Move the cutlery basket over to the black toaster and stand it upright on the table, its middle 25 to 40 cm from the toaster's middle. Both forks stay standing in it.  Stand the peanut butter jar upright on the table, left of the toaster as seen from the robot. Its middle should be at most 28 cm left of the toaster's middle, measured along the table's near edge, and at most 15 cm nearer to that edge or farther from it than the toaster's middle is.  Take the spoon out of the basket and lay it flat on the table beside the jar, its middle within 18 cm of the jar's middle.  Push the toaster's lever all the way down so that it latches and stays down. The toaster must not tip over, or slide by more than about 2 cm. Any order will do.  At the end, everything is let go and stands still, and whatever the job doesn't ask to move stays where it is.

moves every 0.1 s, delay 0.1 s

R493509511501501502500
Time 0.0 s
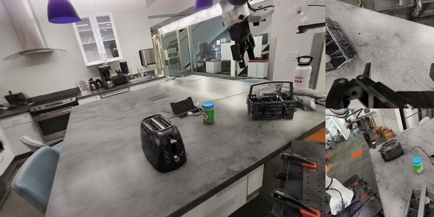C521 R587537422527596499428520434088e633453324

R487518522502502503500
R477533540503505506500
R471545552504507509500
R466552561504509511500
R464553566505510512500
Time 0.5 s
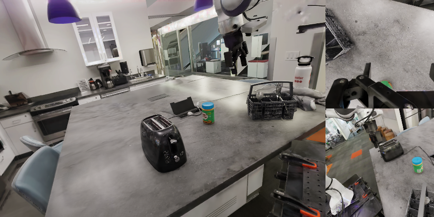C521 R579548433519598503424517437088e628453332

R463552569506511513500
R463551570506512514500
R463551570506512514500
R463551570506512513500
R464550569506510511500
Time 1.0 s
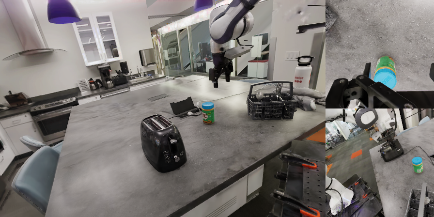C521 R568566453504600509415508448088e617457348

R465549567505509510500
R469543560504507508500
R472537554503505506500
R477527543502502504500
R481519534
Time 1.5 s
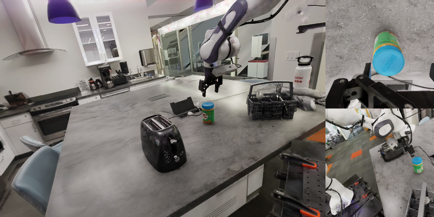C521 R557583473495599515410502457088e605466364

R487510523
R491504516
R495500510
R496499507
R497499505
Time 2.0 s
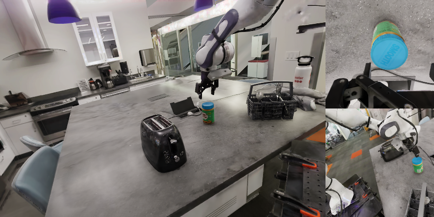C521 R554587479494598517409502458088e601471370

R497500504
R498500504
R499501503
hold
hold
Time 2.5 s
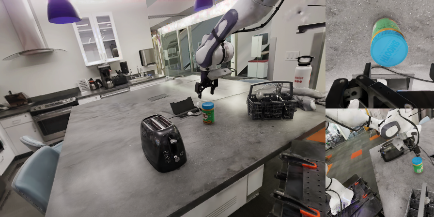C521 R553586480492598517410500457088e602472371

hold
R500499498
R500499498
R501499498
R501499498
R501499498
R501499498
R501499498
hold
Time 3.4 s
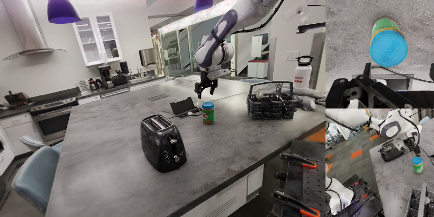C521 R553587480492598516410500457088e601472371

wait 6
R504506502
R508514504
R510519505
R511522507
R507519507
R503514507
R500522507
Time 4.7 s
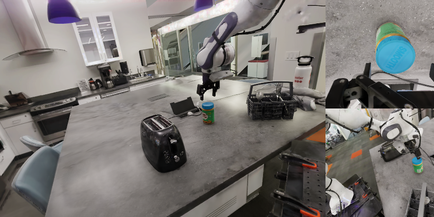C521 R557590480493599514410500457088e601473373

R498533507
R498545506
R499553504
R499548504
R499541504
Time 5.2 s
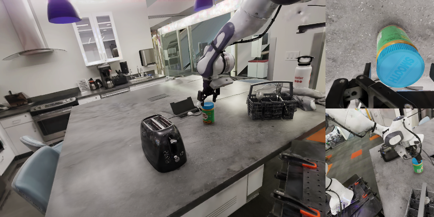C521 R557601481493599515410500457088e599477376

R498525504
R498513505
R497505505
R497501506
R497501505
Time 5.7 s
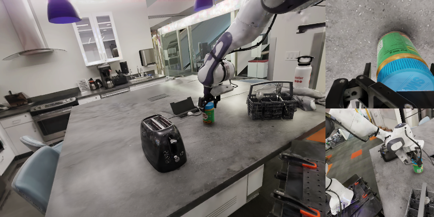C521 R557609480494599515410501457088e598481380

R497502505
R498502504501500501460
R499503503500500501460
R499503502500500500460
R500502502500500500460
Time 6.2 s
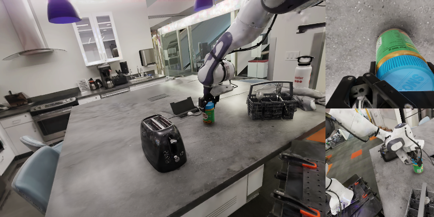C521 R556609481492598516410500457075e598481380

R500502501500500500460
R500502501500500500460
R500502501
R500502501
R500502501
R500502501
R500491500
R500479500
R500464500
R500448500
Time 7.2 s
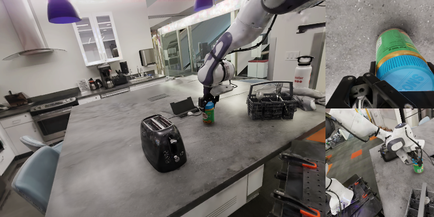C521 R556609482492598516410500457075e598481380

R501440498
R503436495
R505448493
R507462492
R508474492
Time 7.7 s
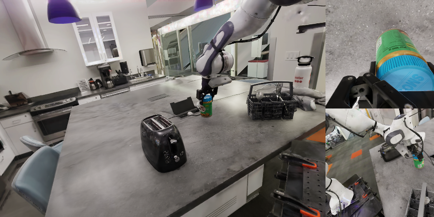C521 R554596484490598516410498457075e600477377

R509481492499500497490
R509483492499500497490
R507483493
R504485493
R501491494
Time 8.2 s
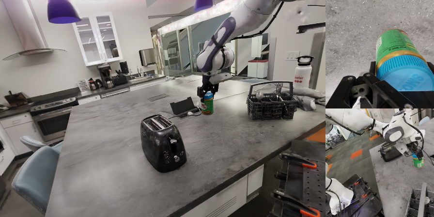C521 R556593483492598515410499456075e601475375

R500497495
R500502497
R500504499
R500503502
R499502504
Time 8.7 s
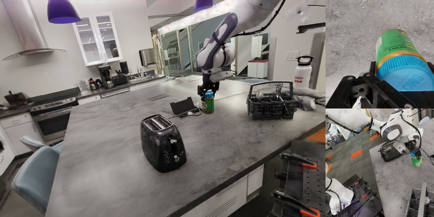C521 R557591481493599515410500457075e602473373

R499501504
R498500504
R498500504
R488493496
R479485487
R462471472501497500490
R450460458501495500490
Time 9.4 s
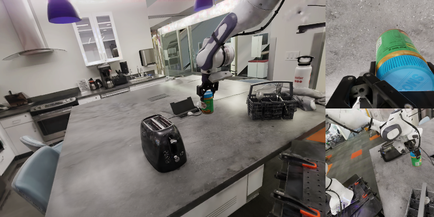C521 R552589479493598516410500456075e601472371

R444454446500494500490
R443452438498493500490
R445454436498492500490
R447457436498492500490
R448461437498491500490
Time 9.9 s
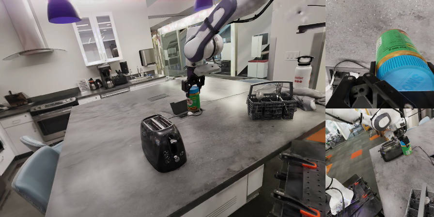C521 R530574463491598517414501449075e599467361

R447464438498491499490
R446466438498490499490
R444467440499489499490
R442467442499489499490
R440467443499489499490
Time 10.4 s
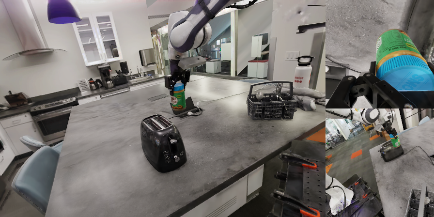C521 R506560438488598515422500438075e599463352

R439469444499489499490
R437470444499489499490
R435475445499489498490
R433480445499489498490
R430493447499489498490
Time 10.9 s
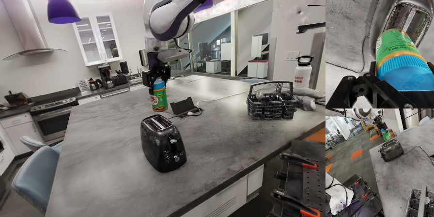C521 R483548416486598514431500427075e594463347

R427504447499489499490
R429523450499489499490
R430537453498490498490
R438554459498490498490
R443566465499491499490
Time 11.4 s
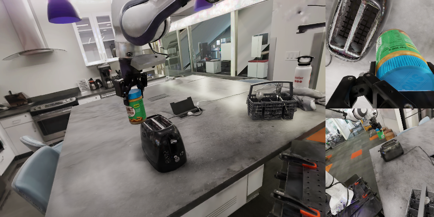C521 R460555395486598511442501419075e582470347

R451576474499491500490
R456582479499491501490
R464585485499492501490
R469587488499492501490
R474580492499494502490
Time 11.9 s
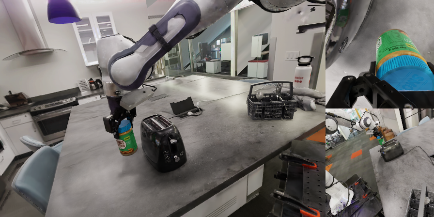C521 R449581386487599510449502414075e569482348

R478573494499495502490
R481558496499496502490
R484546498499497502490
R485532499
R487523499
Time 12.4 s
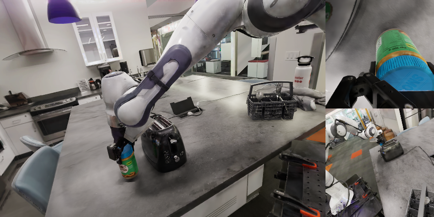C521 R446607384486599509453501412075e561494351

R488514500
R490508500
R492507499
R493507499
R493507499500499501514
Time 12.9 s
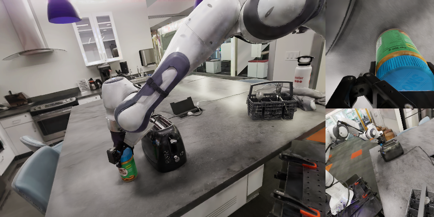C521 R444609384485599509453501412075e559497351

R493507499500499501514
R494507499500499501514
R497507499499499500507
R500508499
R502507500
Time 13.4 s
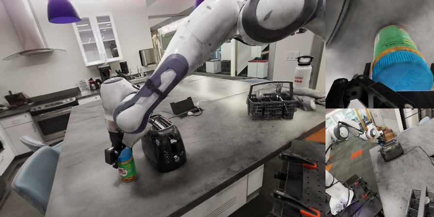C521 R442609384484598509453501412088e559498351

R502504500
R502501500
R502499500
R502498500
R502498499
R502498499
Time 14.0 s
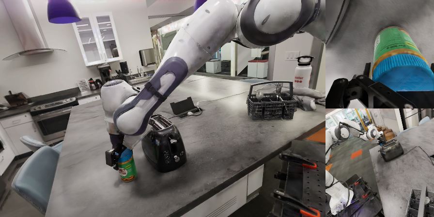C521 R442611384485598509454501411088e558499351

R502498498
R502499498
R502499498
R502498498
R502499498
R502499498
R502499499
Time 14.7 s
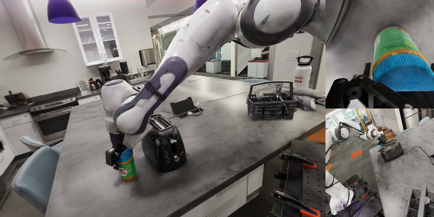C521 R442610384484598508454500411088e558499352

R502499499
R502499500
R502499500
R503499500
R503500499
R503500499
R502500499
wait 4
R501483500
R501465500
R512441499500505500500
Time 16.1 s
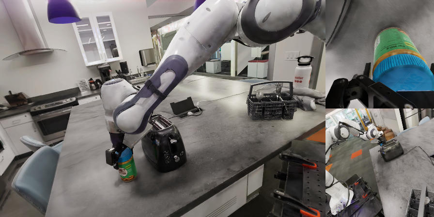C521 R443609384485598508454500411088e560497351

R524424499500510500500
R547424498500518500500
R566429498501525500500
R585448498501531499460
R597462498501534499460
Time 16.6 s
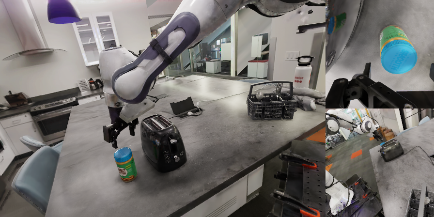C521 R454582383486598510438499422085e573479347

R602483497501534499460
R601498496501533501460
R584514497502528502460
R568525498503523503460
R545525500503515504460
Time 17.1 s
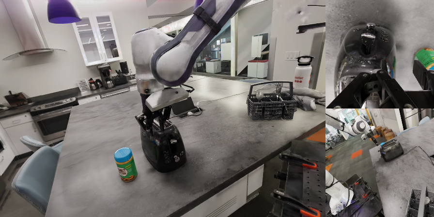C521 R488581382495599513414502450036e591463340

R527522501503509504464
R511512503503505504474
R500503504504503504484
R494497505504502504494
R491495506504502504500
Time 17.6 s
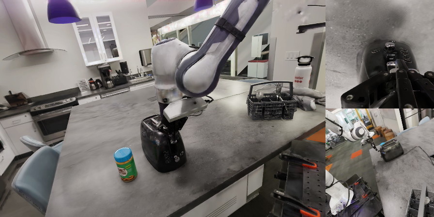C521 R497588381496599513410502455000e595460339

R491494506504502504500
R491495506503501504500
R493496505503501503500
R495498503
R498500502
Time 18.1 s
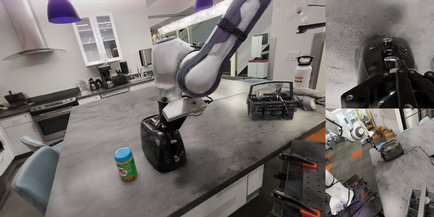C521 R496586382493598516410500457000e595460339

R499500501
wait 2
R502503501499499499500
R503505501499498499500
R505508502
R506509502499496500500
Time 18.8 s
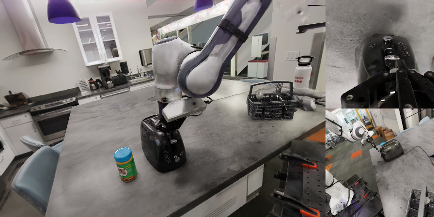C521 R496587382493598517410500457000e595460339

R506510503499496500500
R506510504499495500500
R504508504499496499500
R502505504499497499500
R500503503
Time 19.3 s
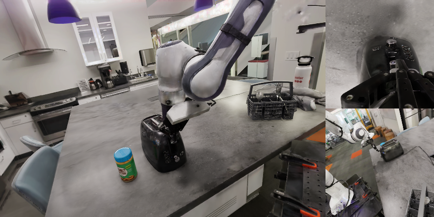C521 R498589382492598516411500455000e595460339

R500503503
R500503503
R500503503
R499503502
R499503501
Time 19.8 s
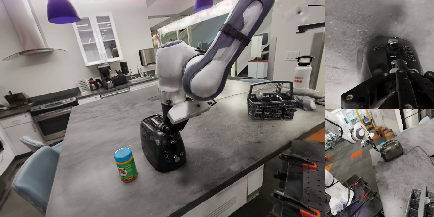C521 R499589383493598516411501454000e595460339

R498502499
R497504497
R496506497
R496509498
R497510499
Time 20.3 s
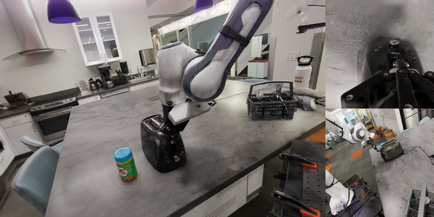C521 R499591383493599516412501453000e595461340

R497512500
R497515500
R498517500
R498518500
R498518500
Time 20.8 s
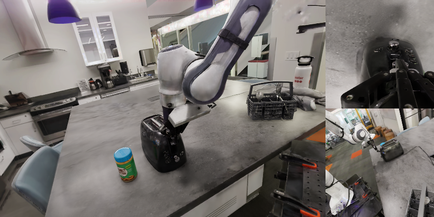C521 R498593383493599515412501453000e594461340

R498518500
R498516500
R499516500
R499516500
R499517500
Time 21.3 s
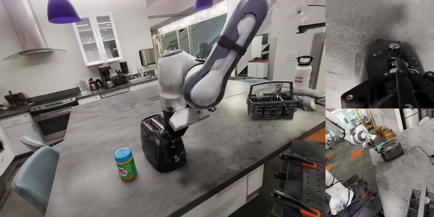C521 R498596383492599515412500453000e592462341

R499518500
R499518500
R499518500
R499518500
R499518500
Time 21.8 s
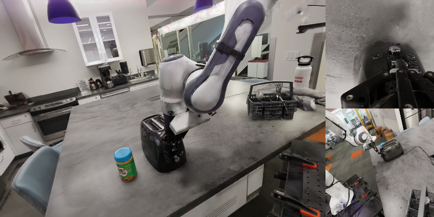C521 R498599383492599514412500452000e590464342

R500518500
R500518500
R500519501
R500519501
R500519501
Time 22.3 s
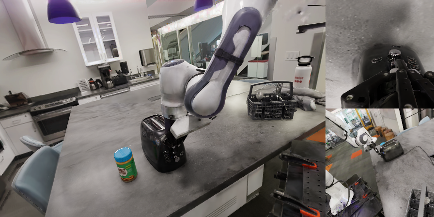C521 R498603383492599514412499452000e588465343

R500519501
R500519501
R500519501
R500500500500500500500
hold
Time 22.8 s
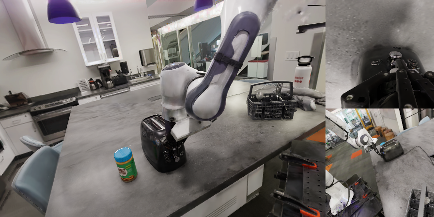C521 R498605383492599514412499452000e587465343

R500499500
hold
R503483497
R505468495
R518445498
R533426501
R555422512500499498500
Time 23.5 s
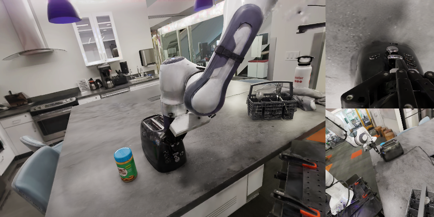C521 R498596384490598514413498451000e594462341

R571426520499497498500
R584440528499495497500
R590453534498493497500
R591465537498491497540
R589473538497489497540
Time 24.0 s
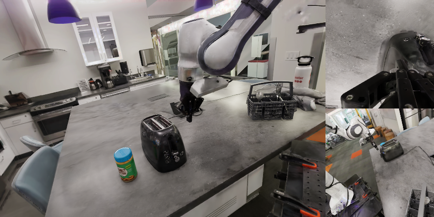C521 R522575398491599514416500445003e616454335

R587479539497488497540
R585482539497487497540
R583483539497486497538
R581484539496485497529
R579484540496485498520
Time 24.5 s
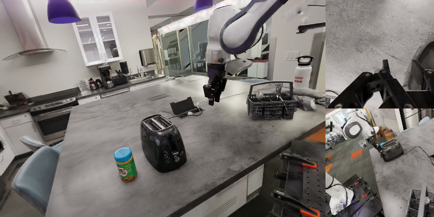C521 R550569415493599511425502434045e630453332

R578484541496485498510
R577484543496484497500
R575483544496484497500
R574483546496484497500
R574483548497484497500
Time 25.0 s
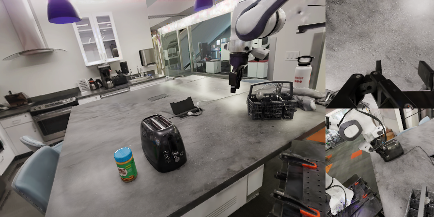C521 R582564434494600507442502419060e637453332

R574485550496485496500
R573486552496485496500
R573488553496486495500
R573490555496486495500
R574493555496487495500
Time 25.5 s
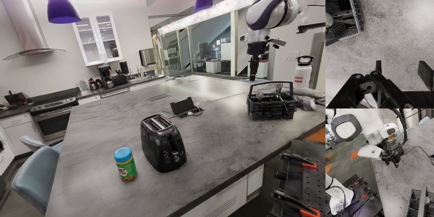C521 R608560451495600505457502410060e636454337

R574495556496488495500
R573499555496489495500
R571501554496490495500
R561505548496492495500
R552507542496494495500
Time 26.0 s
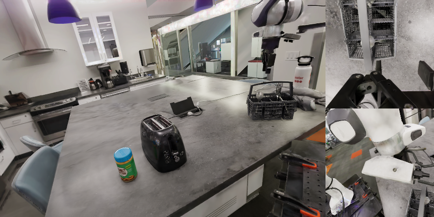C521 R638559470496600503471502404060e625458353

R537506532496496496500
R525503524497498497500
R513499515497499498500
R504496509
R500494504
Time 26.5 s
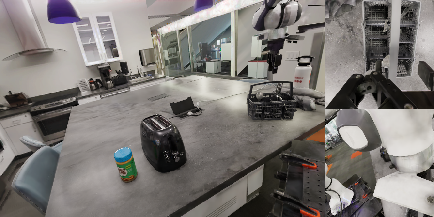C521 R649563478500600501475501403060e619463365

R498493502
R498493501
R498493501
R499494501
R499497501
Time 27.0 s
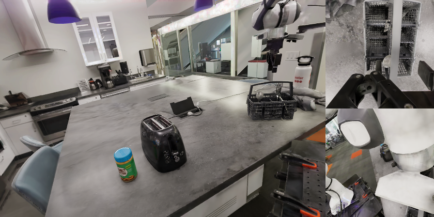C521 R649561479500600500475500403060e619464366

hold
hold
hold
hold
hold
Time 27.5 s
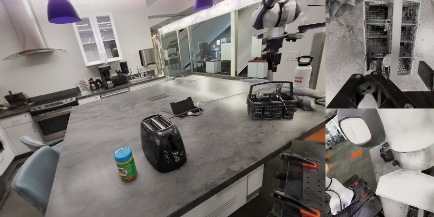C521 R648561479500600500475500403060e619465367

hold
hold
R500515500
R499531499
R500546499
R501555500502501499500
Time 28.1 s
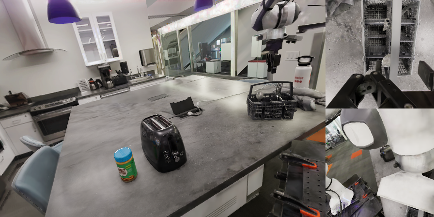C521 R648565479499600499474498403060e618465368

R502550501
R503541501
R503525501502498499500
R503512501503497500500
R503504501503497500460
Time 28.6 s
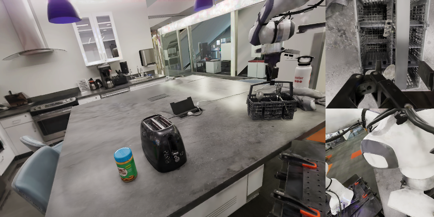C521 R648581478500600497472497404060e616469373

R502500501503497500460
R502500501503497500460
R501500501503497500460
R501500500503498500463
R500500498502499501473
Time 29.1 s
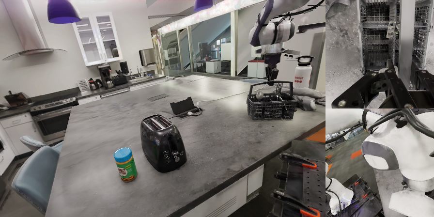C521 R648581479501600499473499404022e616470374

R499499498501499501483
R499499498501500501483
R499499498500500500483
hold
hold
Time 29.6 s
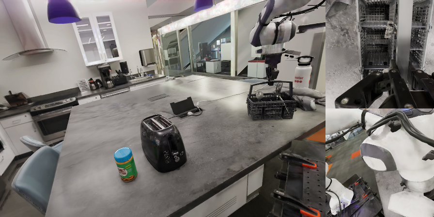C521 R648581479500600500474500403017e616469373

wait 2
R499489499
R499478499
R499469499
R500461499
R500465498
R502473499
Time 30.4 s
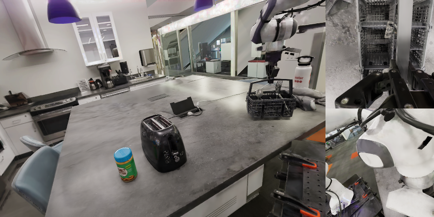C521 R648575479499600502475501403017e618467371

R503481500
R503487500498502498490
R504490500498502498490
R504490500498502498490
R503490501498501498490
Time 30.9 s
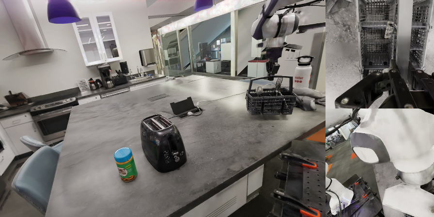C521 R648573478499600501475501403017e619466369

R502492502
R501495503
R501499502
R501502501
R501503500
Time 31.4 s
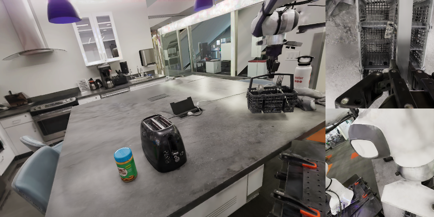C521 R648570479499600500474500403017e618466368

R501503501
R485503494
R469503487
R445503476
R426502466
R415500460502499502490
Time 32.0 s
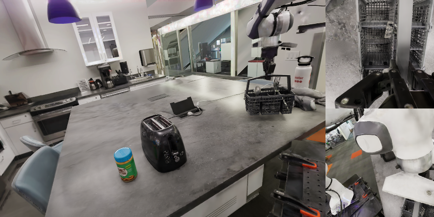C521 R637571475503600497474498403017e617464365

R411498456504498503490
R410498455504498504490
R411498454504498504490
R412498454504499504490
R413498455504499504490
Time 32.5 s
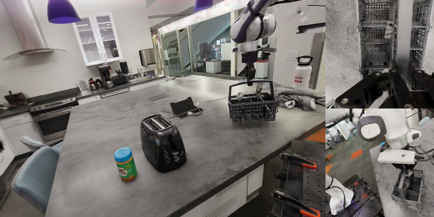C521 R608572463504600497475498403017e616459355

R414498456503498504490
R415499457503498504490
R425502462503498504490
R434507467503499503490
R452512475503499503490
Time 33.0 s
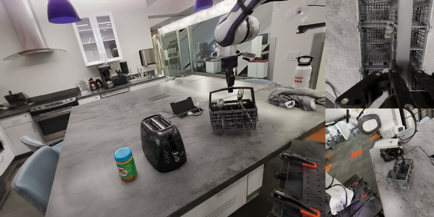C521 R574572447502600498477498403017e615457349

R465515482503500503490
R479518489503500502490
R486520494502500502490
R491521497502500502490
R492521498502500503490
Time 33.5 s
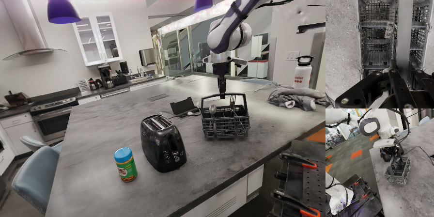C521 R566577443503600499477499403017e613457348

R492516498502500503490
R492511497501500504490
R492506497501500504490
R492506497501500504490
R492506497501500504536
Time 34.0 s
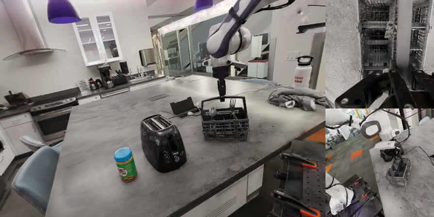C521 R566580443503600499477500403017e611458349

R492506497501500504536
R494505497501499503536
R498505496500499502527
R502504497500499501518
R503502498499499500508
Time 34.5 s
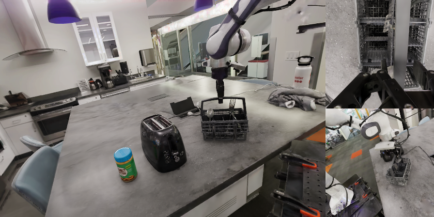C521 R563581443500600501476501403054e611458349

R503500499
hold
hold
hold
hold
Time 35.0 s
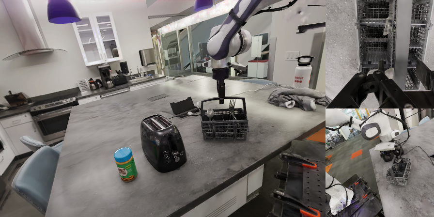C521 R564581443500600500477500403053e611458349

hold
hold
hold
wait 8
R499484500501499500500
R498468499501498499500
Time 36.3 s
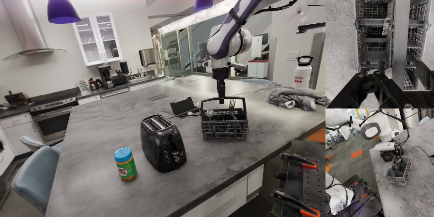C521 R564581442500600500477500403053e612458349

R497460495506490494500
R497459491511481488500
R494468485514475484500
R491478479516473483500
R490489475516472483500
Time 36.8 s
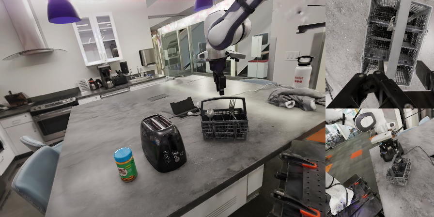C521 R563567441512598512501512401053e618455343

R491497474516471483500
R491504476516471483500
R490509478516471483500
R489515483516470484500
R487519486516469485500
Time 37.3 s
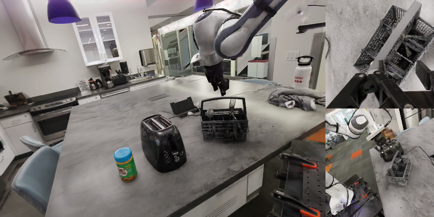C521 R560566434528588538542524413053e621454338

R486523491516468486500
R486525493515468486500
R485528495514468486500
R484531496513468485500
R484535497513469485500
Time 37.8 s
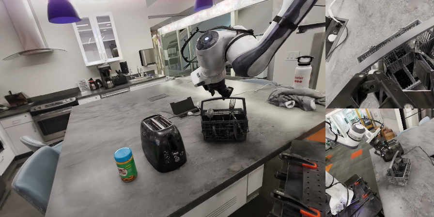C521 R558571435526571566577526442053e618454338

R483537497512469485500
R484538497509472488500
R484537496507475489500
R486534495504482493500
R487532494501487496500
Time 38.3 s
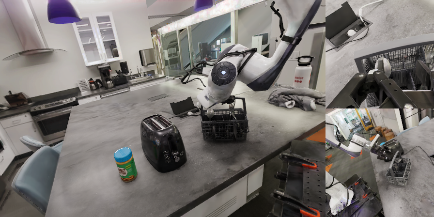C521 R556579437516555582594517470053e612455341

R489526492499492499500
R490520491498494500500
R490516491497496501500
R491513491497496502500
R491513491497497502500
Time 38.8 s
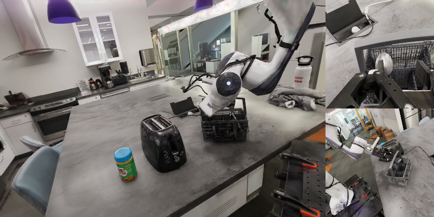C521 R555583438513553584596513477053e608457343

R491513491497497502500
R493513492497497502500
R495510494498498501500
R498506497
R500502499
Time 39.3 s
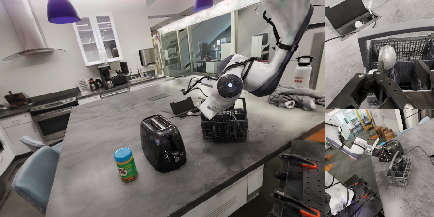C521 R553586436510554583597514479053e607457343

hold
hold
R500498501
R500498501
R500498501
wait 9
R497507512499500496500
R493515524497501491500
R493522533497501489500
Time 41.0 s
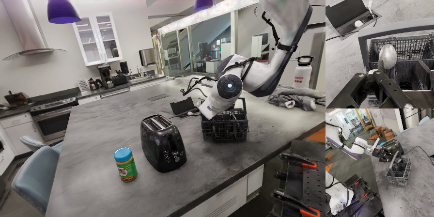C521 R553586437511554583597513479053e604458345

R493529537496502489500
R496532534497502492500
R499531531497502495500
R501528526498501497500
R502524523498501498500
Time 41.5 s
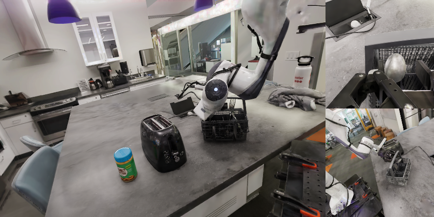C521 R552592448516555582597505478053e596463350

R501518517
R500514511
R499511506
R499509504
R499508503
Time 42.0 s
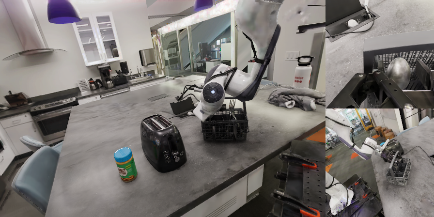C521 R552595452517555582597504477053e593465353

R499508503
R499507502
R499506502
R499503501500500499460
R498501500500500500460
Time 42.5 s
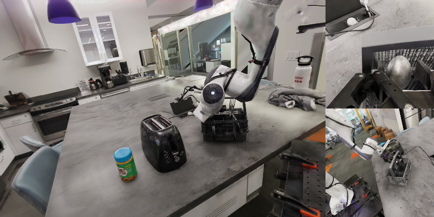C521 R552597452517556581597503477050e592466354

R499499499500500500460
R500499499500500500460
R501499498500500500463
R501499498500500500463
R501499498500500500463
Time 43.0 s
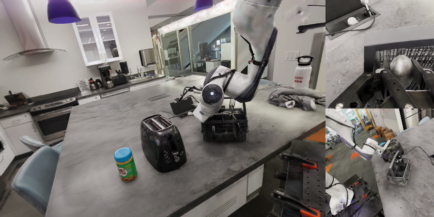C521 R552597453517556581597503477037e591467354

R501499498
R501499498
R501499498
R501499498
R499492491506500497490
R496486484511501495490
R494480477520502492490
R493475471526503490490
R493469470529503488490
R494467470531504488490
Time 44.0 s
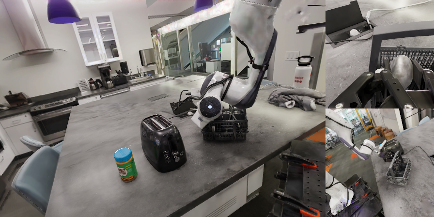C521 R549592447521539589597499477037e589467350

R498451479523504491490
R501437488516504494490
R504426496508504498490
R509418499503504499490
R512424498501504499490
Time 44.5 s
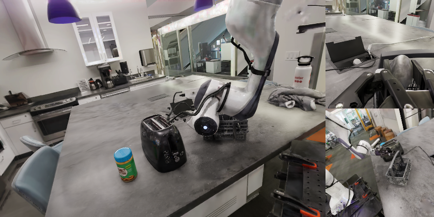C521 R544572442524514596597496476037e588465343

R514433495499503499490
R515457494499503499490
R515477495499503499490
R514491496499503498490
R512498497499503498490
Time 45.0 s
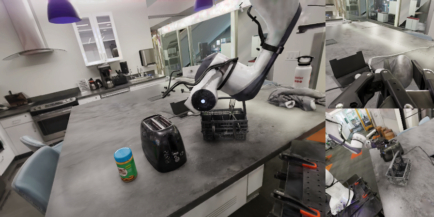C521 R545555441524514596597497476037e601458339

R510499498499503498490
R509498498499503498490
R508497499500503499490
R505497498
R502497498
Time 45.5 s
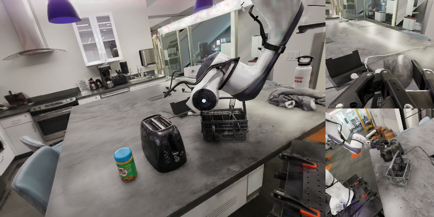C521 R548555441527514595596495473037e601458339

R500498498
R499499498
hold
hold
hold
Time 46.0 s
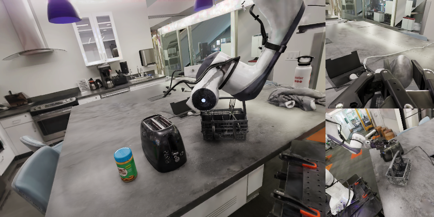C521 R548555440527514595596495473037e602458338

hold
R490495491499501501490
R480490481498501502490
R462483464495505507490
R447478451493509511490
R436475443490513515490
R432475441488516518490
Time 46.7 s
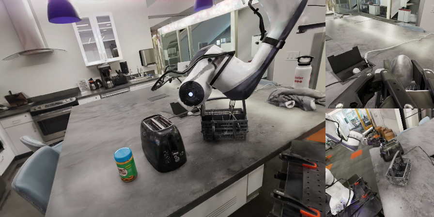C521 R537550427533523591594502465037e601457335

R431478443486518520490
R431481446485520521490
R431485448485521522490
R430488449484523522490
R429494449484524522490
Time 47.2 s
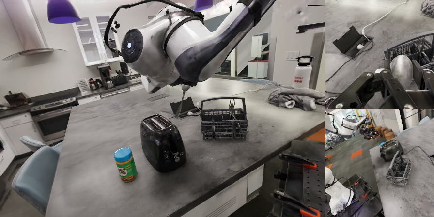C521 R516540403541552575580518443037e596459332

R428500448484525523490
R428512449485525523490
R429521449485526523490
R432536452485526523490
R435546454485526523490
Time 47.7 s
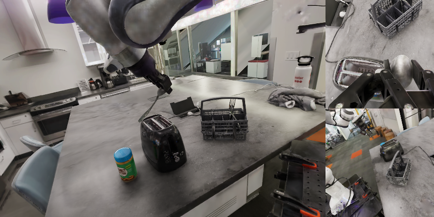C521 R494541381538579548555523419037e585465332

R440560460485526524490
R443570466484526525490
R451580474484526525490
R459586478484525524490
R468591482485524522490
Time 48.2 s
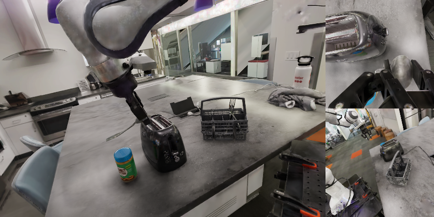C521 R477560367524594523527517405037e578470334

R475593483486523521490
R481595485487521519490
R485595487488520517490
R488595490491514511490
R490594492495510506490
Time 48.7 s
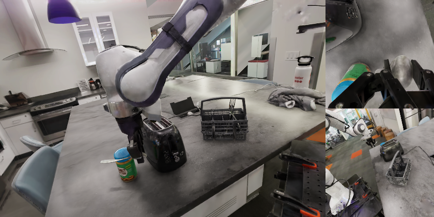C521 R469592360502600504502504400037e574474339

R490586494497506503490
R489579494498505502490
R489565496498504502490
R489554498499504501490
R488541500500503501490
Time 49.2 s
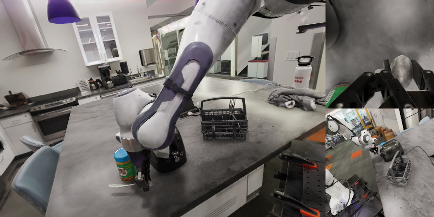C521 R468620357499600500497500400037e564485342

R488533501500503501490
R489523501500503501490
R490517502500503501490
R491513502500503501490
R492512502500503501490
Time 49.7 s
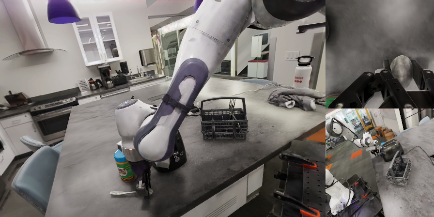C521 R467626357499600500497500400037e561490343

R493512502500503501523
R494512501500503501523
R495512501500502501523
R496509502500501500516
R498505502500501500507
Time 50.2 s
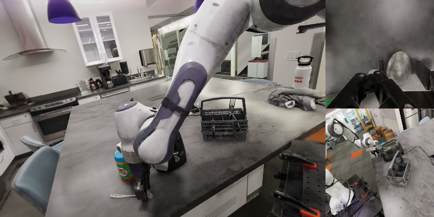C521 R466628357498600500495500400057e560491343

R499501503
R500498501
R501497500
R501498499
R502498499
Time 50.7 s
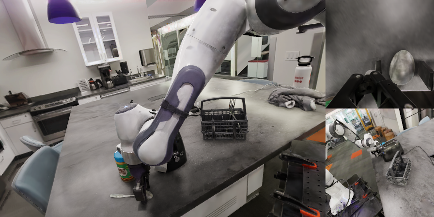C521 R465629358498600500494500400060e560493344

R502499499
R503499500
R503499500
R503499500
R503499500
R503499500
R503499500
R503499500
R503499500
R502498500
R502498500
R501498500
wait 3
R503485500
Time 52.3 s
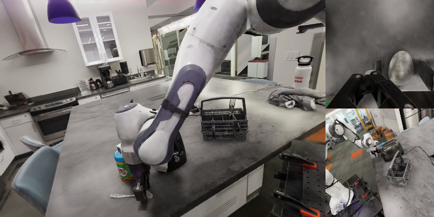C521 R465628357498600500494500400060e561491344

R506470500
R511446500500500500528
R517427499500500499528
R520419498500500499525
R522418496499500499516
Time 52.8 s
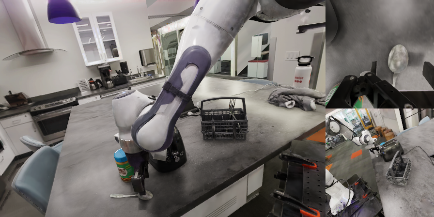C521 R466615358498600501494501400077e565484342

R521430495498500499507
R519443494
R514466494
R509485494497500500500
R504498495497500500500
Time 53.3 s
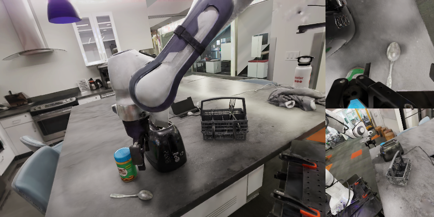C521 R472591358498600503494503400088e578471339

R501503495496500500500
R499503495496500500500
R497502496496500501500
R496501497
R496501498
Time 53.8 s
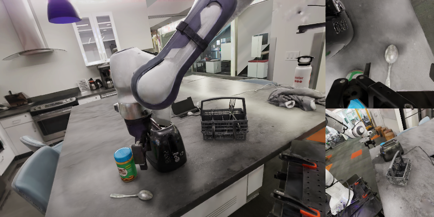C521 R474591357499600501493501400088e579470339

R496501499
R497501500
R497501500
R497501500
R497501501
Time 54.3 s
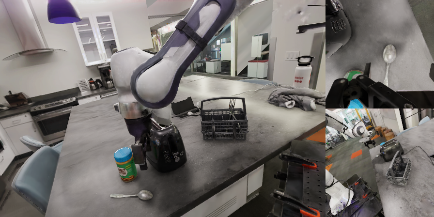C521 R474591357498600499494499400088e579470340

R497501501
R497501501
R497501501
R497501501
R498501501
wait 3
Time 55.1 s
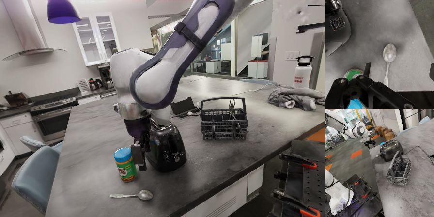C521 R473591357498600499494499400088e579470340

hold
hold
hold
hold
hold
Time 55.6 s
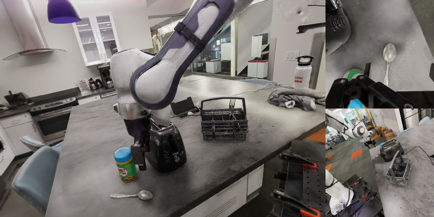C521 R473591357498600499494499400088e579470340

hold
hold
hold
hold
hold
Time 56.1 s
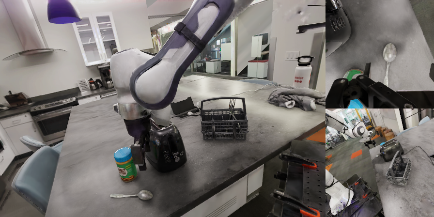C521 R473591357498600499494499400088e579470340

done
